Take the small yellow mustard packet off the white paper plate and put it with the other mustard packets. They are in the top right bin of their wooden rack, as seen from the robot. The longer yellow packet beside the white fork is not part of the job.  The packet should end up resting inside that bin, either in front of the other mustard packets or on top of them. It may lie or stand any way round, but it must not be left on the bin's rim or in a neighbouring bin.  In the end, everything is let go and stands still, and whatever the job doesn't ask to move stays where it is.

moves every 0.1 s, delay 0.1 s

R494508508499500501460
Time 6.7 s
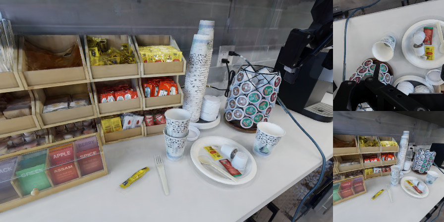C530 R578522334520594527407527476087e648439233

R488516515498499501460
R481525524496498502461
R477531530495498502472
R477530533495499502481
R476530535494498502491
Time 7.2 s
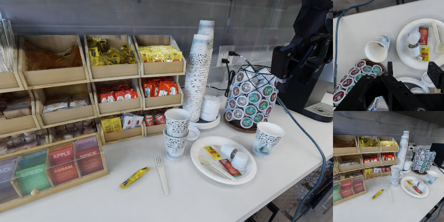C530 R573530339517596523407523473046e645438241

R475531535494498503500
R474532536493497503500
R480524529495497502500
R481526529494497502500
R480528529494496503500
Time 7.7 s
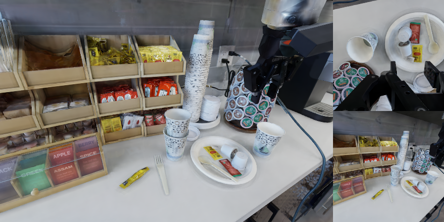C530 R566542347513598516406518470046e638438258

R479532531493496503500
R483526527495497503500
R484529528495497503500
R484532528494496503500
R483536529494496503500
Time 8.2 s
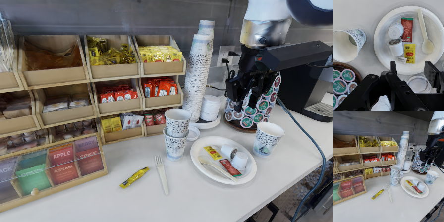C530 R560553354509599509406511466046e634441272

R486529525495496502500
R486532525495496503500
R486535525495496503500
R485539525494496503500
R488532522496497502500
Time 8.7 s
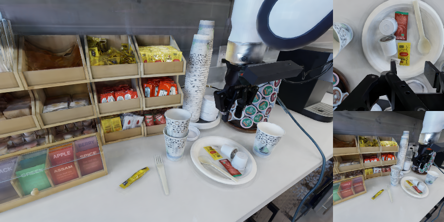C530 R555566360505600501407505463046e630446285

R489535522496497502500
R490536521497497502500
R491536520497497502500
R492532518497497502500
R494528516498498501500
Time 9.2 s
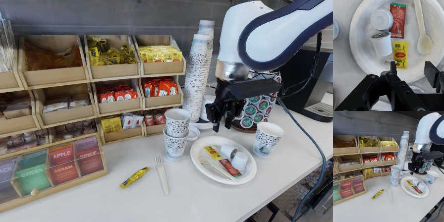C530 R552579363503600495408501461046e627453296

R495523515
R496519513
R497515512
R498513511
R498511510
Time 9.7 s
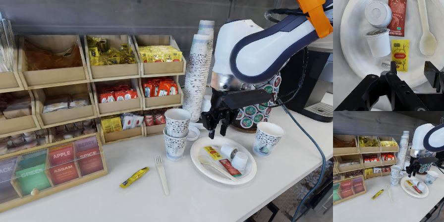C530 R551586365502600493408499460046e625458301

R498510510
R498510509
R498510509
R499507509
R499505508
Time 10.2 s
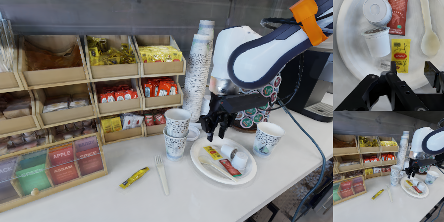C530 R550589366502600493408499460046e624459303

R500502508
R500501508
R500501508
R500501507
R500501506
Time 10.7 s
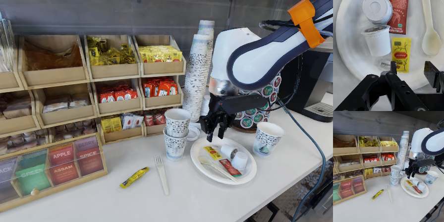C530 R550590367502600494409500459046e624460304

R500501504
R500501502
hold
hold
hold
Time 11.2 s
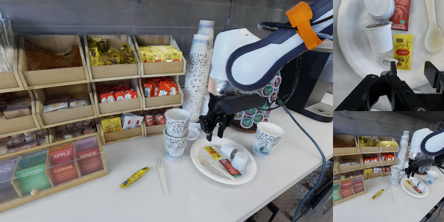C530 R550590368503600495409500459046e623461304

hold
R500510501
R501521502500501501500
R501529501
R501532500
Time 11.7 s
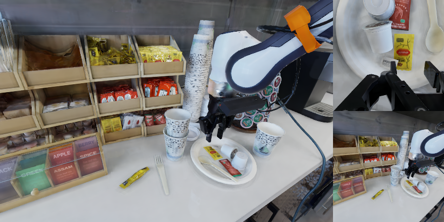C530 R550593368502600495408500460046e623462305

R501525498
R501519496
R501513495
R502510494
R503508494
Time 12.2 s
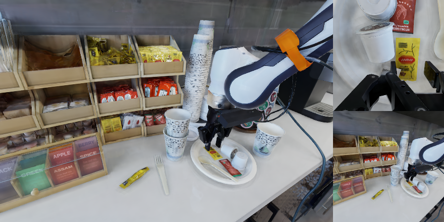C530 R550602368502600495408499460046e621466308

R504508494
R504508494
R504507495
R504507495
R504506496
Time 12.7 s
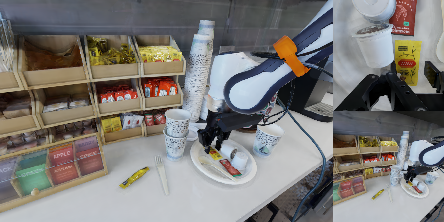C530 R550605367502600495408499460046e621467309

R504505496
R504504496
R504504496
R504503496
R504503496
R504503496
R504503496
R502501497
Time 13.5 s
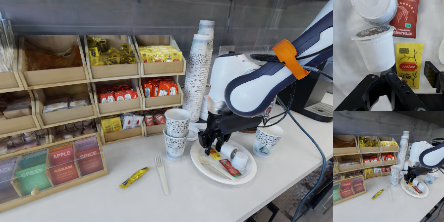C530 R551606367502600495408499460046e620467309

R501500498
R501500498
R501499498
R501499498
R501499498
R501499498
R501499498
R501499498
R501500498
R501500498
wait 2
R501501499
hold
R500501500500501499460
R500501500500501499460
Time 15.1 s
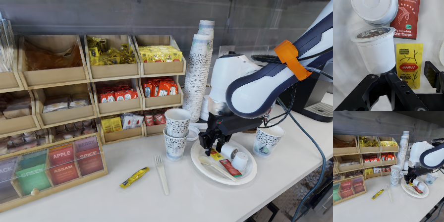C530 R551606366502600495408500460044e620467309

R500502500500500499460
R499502499500500500465
R499502499500500500466
R499502500500500500467
R499499499500500500467
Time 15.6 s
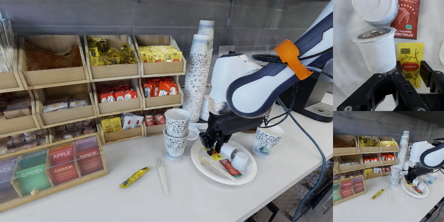C530 R551606366502600495408500461032e621467309

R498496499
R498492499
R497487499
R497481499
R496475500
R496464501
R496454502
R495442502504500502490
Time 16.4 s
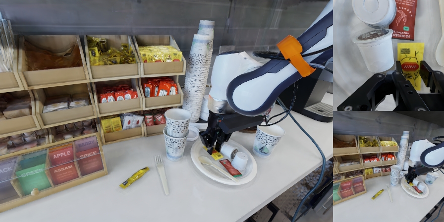C530 R551602366503600496408501460032e621463306

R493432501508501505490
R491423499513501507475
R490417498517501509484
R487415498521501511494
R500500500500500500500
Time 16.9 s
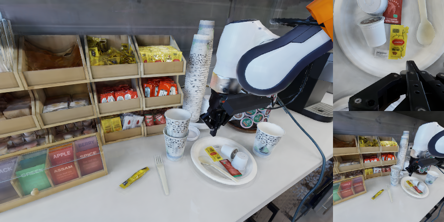C530 R547582367497600509408500460000e624455297

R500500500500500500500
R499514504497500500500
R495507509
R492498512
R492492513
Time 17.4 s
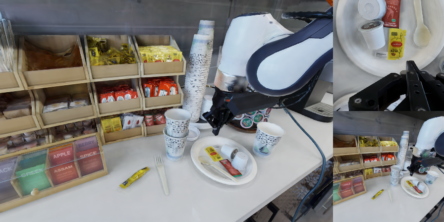C530 R548581364497599510408501461000e625452293

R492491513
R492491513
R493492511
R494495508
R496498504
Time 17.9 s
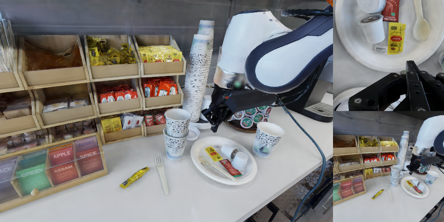C530 R547579367495599512408500462000e626452293

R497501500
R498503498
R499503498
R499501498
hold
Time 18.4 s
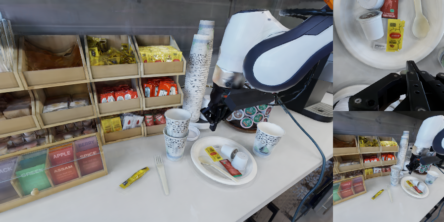C530 R546579367495599511408500461000e625452294

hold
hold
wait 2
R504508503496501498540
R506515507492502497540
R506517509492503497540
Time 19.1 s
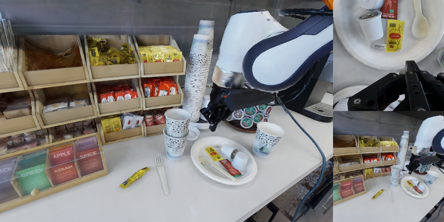C530 R546580367496599510408500461007e625453295

R503520510492503498535
R500520508493502498526
R499518505494502498517
R499515504494502498508
R499513503495501499500
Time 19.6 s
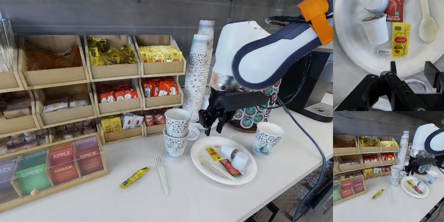C530 R548586370498600501407499464047e624458301

R500511503496501499500
R501511503496501498500
R501511503496501498500
R500508502497501499500
R500505502
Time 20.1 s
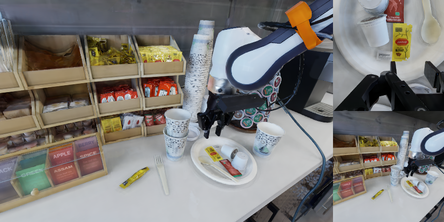C530 R548590370499600497406498465047e623461304

R501503501
hold
hold
hold
hold
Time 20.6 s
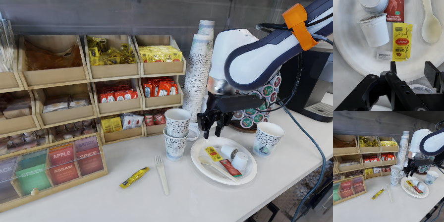C530 R548590371499600496406498465047e623462305

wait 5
R503502496500500499500
R506504491500501498500
R507509489
R508513489500501497500
R507522491501501497500
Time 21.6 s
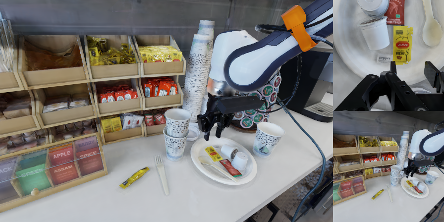C530 R549592369501600494406498465047e622463306

R506527494
R505528497
R503522500503502499500
R504518500504501499500
R504515500504501499500
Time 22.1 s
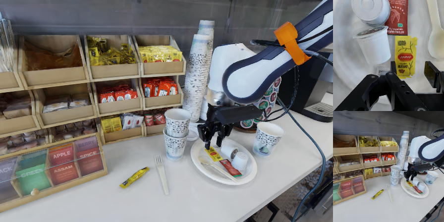C530 R550600366502600491406499465047e621465307

R504513499504501499500
R503511499504501500500
R503510500505501500500
R504510501505501499500
R504509501505501499500
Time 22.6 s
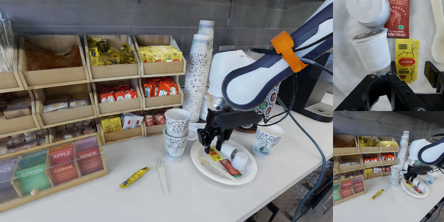C530 R550604366502600491406498465047e620467309

R504508501504501499500
R503508501504501499500
R503508501504501499500
R503507502505501499500
R502505502505501499500
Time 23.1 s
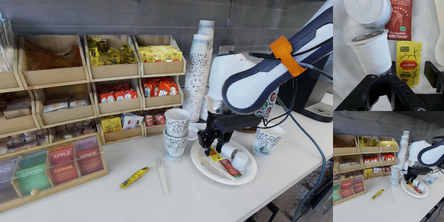C530 R550606365502600491406499465047e620468309

R502504502505501499500
R502503502504501500500
R502503502504501500500
R502503502504501500500
R503503501504501500500
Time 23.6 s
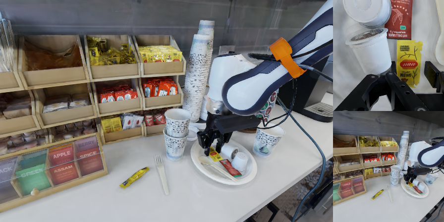C530 R550606366502600493406500466047e620468309

R504503500
R504503499
R504503499
R504503499
R504503498
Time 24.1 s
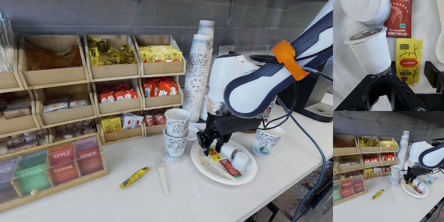C530 R550606366502600495406500466047e620467309

R504503499
R504503498
R504502498
R504502498
R504502498
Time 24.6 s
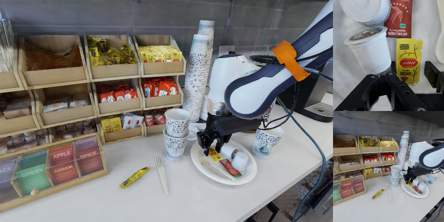C530 R550606366501600496406500466047e620467309

R504502498499500499460
R504502499499500499460
R504502498499500499460
R504503497499500499465
R504503497499500499466
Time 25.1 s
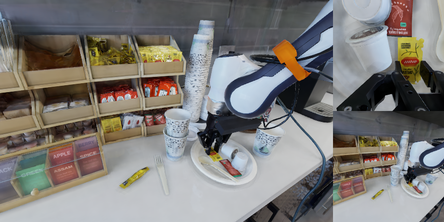C530 R550606367501600496406500466033e620467308

R504503497499500499467
R504500497499500499467
R504497497
R504492497
R504488497
R504482497
R504476497
R503465497
R503455496
R501442494503500500490
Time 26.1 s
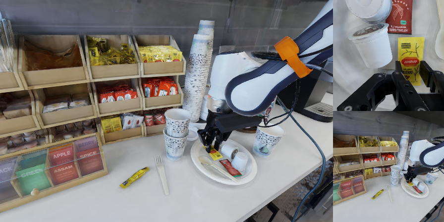C530 R550603368502600497406501466033e620465307

R498432492506500502490
R494423489511500505490
R492417488516500506490
R490416488520500507490
R489418487522500507490
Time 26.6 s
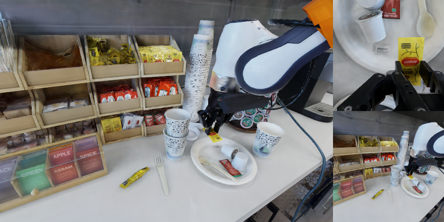C530 R546582369496599511406500466033e624455296

R487423488523500507490
R486428490524500508490
R485432494525500508490
R484435496525500508490
R481436498524501508490
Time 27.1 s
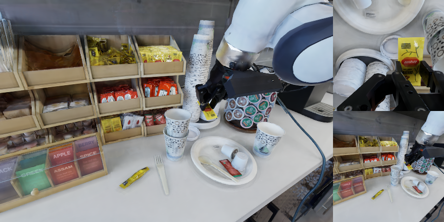C530 R536554368484589543406500465033e629444279

R478436500524501508490
R473436503524501508490
R469435506525501508490
R463433511525501509490
R458431517525502509490
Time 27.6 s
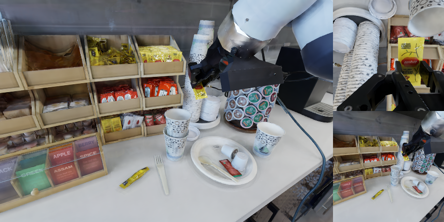C530 R526535366474570566407500463033e631441271

R455433524524503508490
R452435529522503507490
R459450529516503505490
R467466527510503503490
R476479525506502502490
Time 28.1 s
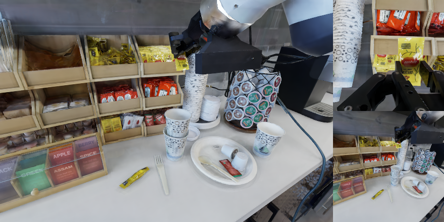C530 R513517371469552580407500464033e629442271

R481485522504502501490
R484486519503502501490
R486485517503502501490
R487484516504502500490
R488484516504502500490
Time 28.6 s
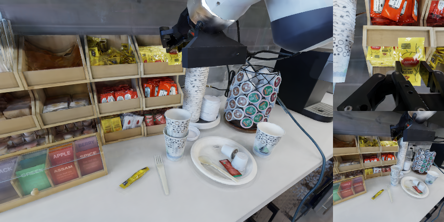C530 R509515375469550581407499464033e626444275

R489485514504502500490
R491486512503502499490
R493487510503502499490
R494488509503502499490
R495489508502502499490
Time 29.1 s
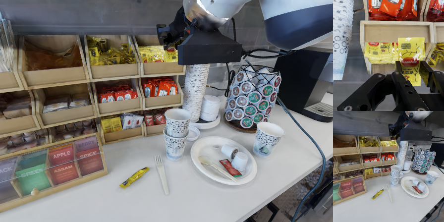C530 R507514377469549582407499465033e625444276

R495489508502502499490
R495491506
R497494505
R499498503
R501501502
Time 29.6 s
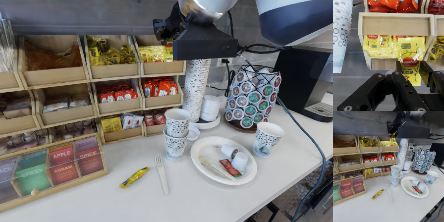C530 R505510379470546583406501466033e624445277

R502502501
R502502499
R501501498
R501500498
R501500498
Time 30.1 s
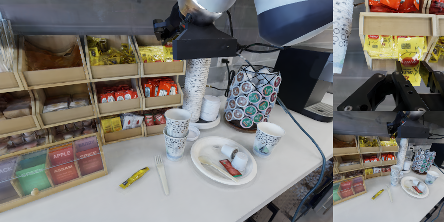C530 R506511380471547583406501466033e624445278

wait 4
R498499512
R496498525
R492497539
R487498548
R484500546
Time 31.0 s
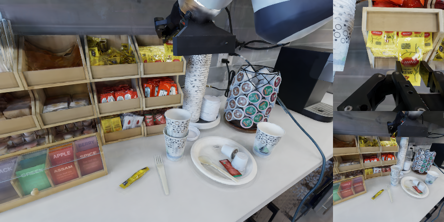C530 R506509387472547584405501468032e622447281

R481502548
R479503549
R480502545
R480504542
R481505538
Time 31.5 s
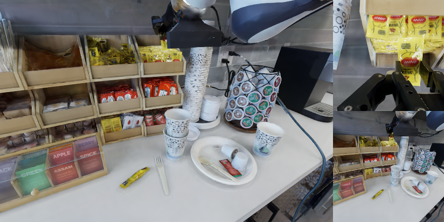C530 R503509400472548583405501468032e618453289

R482505533
R483504527
R485506522
R487507518
R488508515
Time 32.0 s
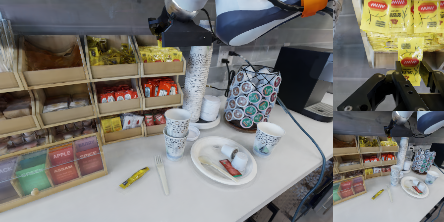C530 R500511410472548583405501468032e615459297

R489508514
R490507513
R491506511
R492507509
R493508507
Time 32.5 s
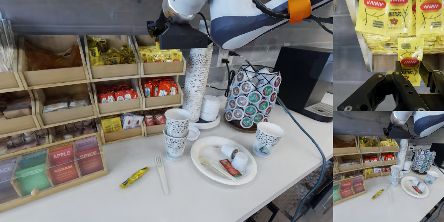C530 R498512413472548583405501467032e613462299

R494507505
R494505504
R494503503
R494502503
R494502503
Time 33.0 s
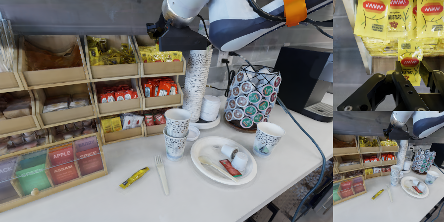C530 R498514414472548583405500467032e613463300

R495502503
R495502503
R496502502
R497501501
hold
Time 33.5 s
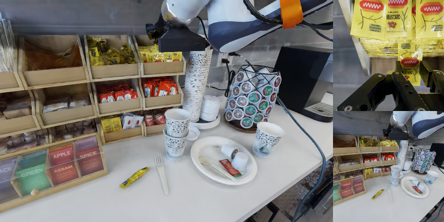C530 R497514415470548583406500466032e612464300

hold
hold
R501499500501500500531
R501499500501500500531
R502499498501500500531
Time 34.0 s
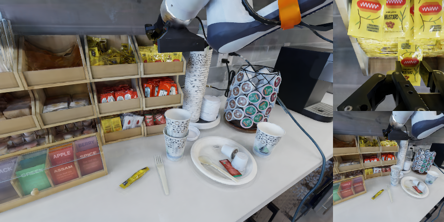C530 R496514415470547583406501466039e611464300

R502499497500500500524
R505497486500500500515
R509494476500500500506
R515493463
R522492452
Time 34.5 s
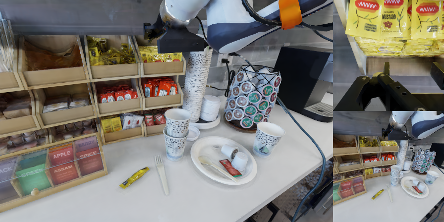C530 R495514412469547583407501464064e612463299

R524492455
R528493453
R530495454
R531497456
R528498461499503500500
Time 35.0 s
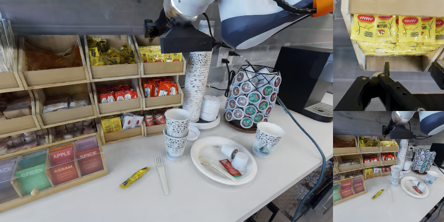C530 R498512401468547582407501464064e616456292

R527498465500503500500
R524498470500503500500
R523499473500503500500
R521499476500503500500
R519498479
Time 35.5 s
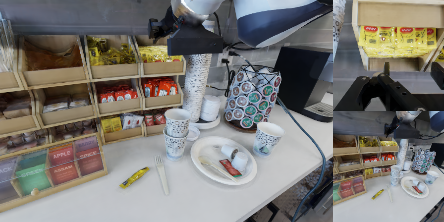C530 R502512392468547582407500464064e620450286

R518498480
R517498481
R517498481
R516497483501503500500
R515497486501503499500
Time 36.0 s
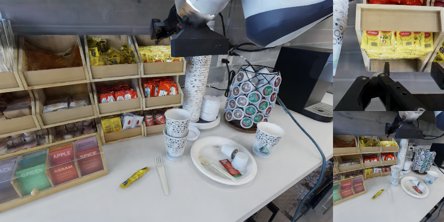C530 R504512388468548582407500464064e621448283

R514497489501503499500
R514498491501503499500
R513498491501503500500
R513498492501503500500
R511498492
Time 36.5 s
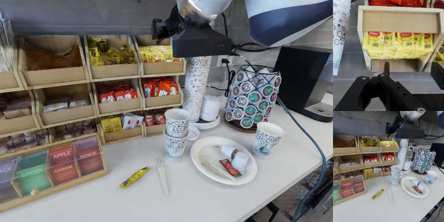C530 R505512387469547582406500465064e622447281

R508497493
R504498496
R501500498
R500501501
R499502503
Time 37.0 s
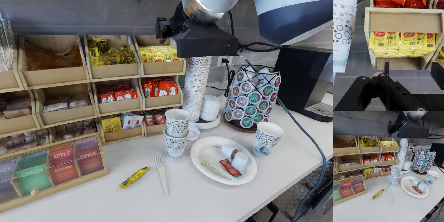C530 R508511384470547583406501466064e624446279

R498502503
R498501503
R497501502
R497501502
R496501501
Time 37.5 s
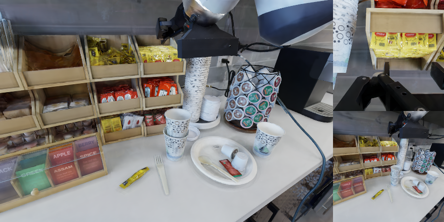C530 R508511385471547583406501466064e624446279

R496501501
R497501502
R497501502
R497501502
R497500502
R497499501
R497499501
R498499500
hold
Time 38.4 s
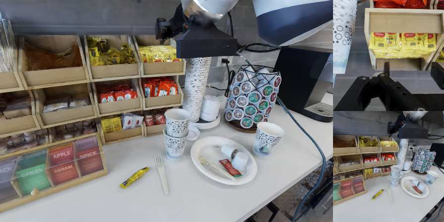C530 R507511385470547583406500466064e624446279

hold
hold
hold
hold
hold
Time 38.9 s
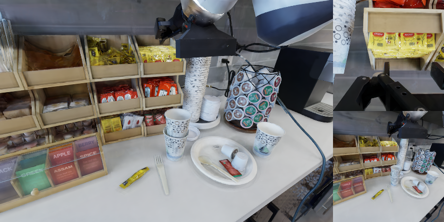C530 R507511385470547583406500466064e624446280

hold
hold
hold
hold
hold
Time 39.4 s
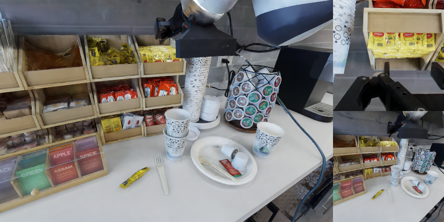C530 R507511385470547583406500466064e624446280

hold
hold
hold
hold
hold
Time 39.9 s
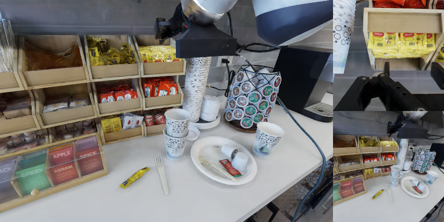C530 R507511385470547583406500466064e624446280

done
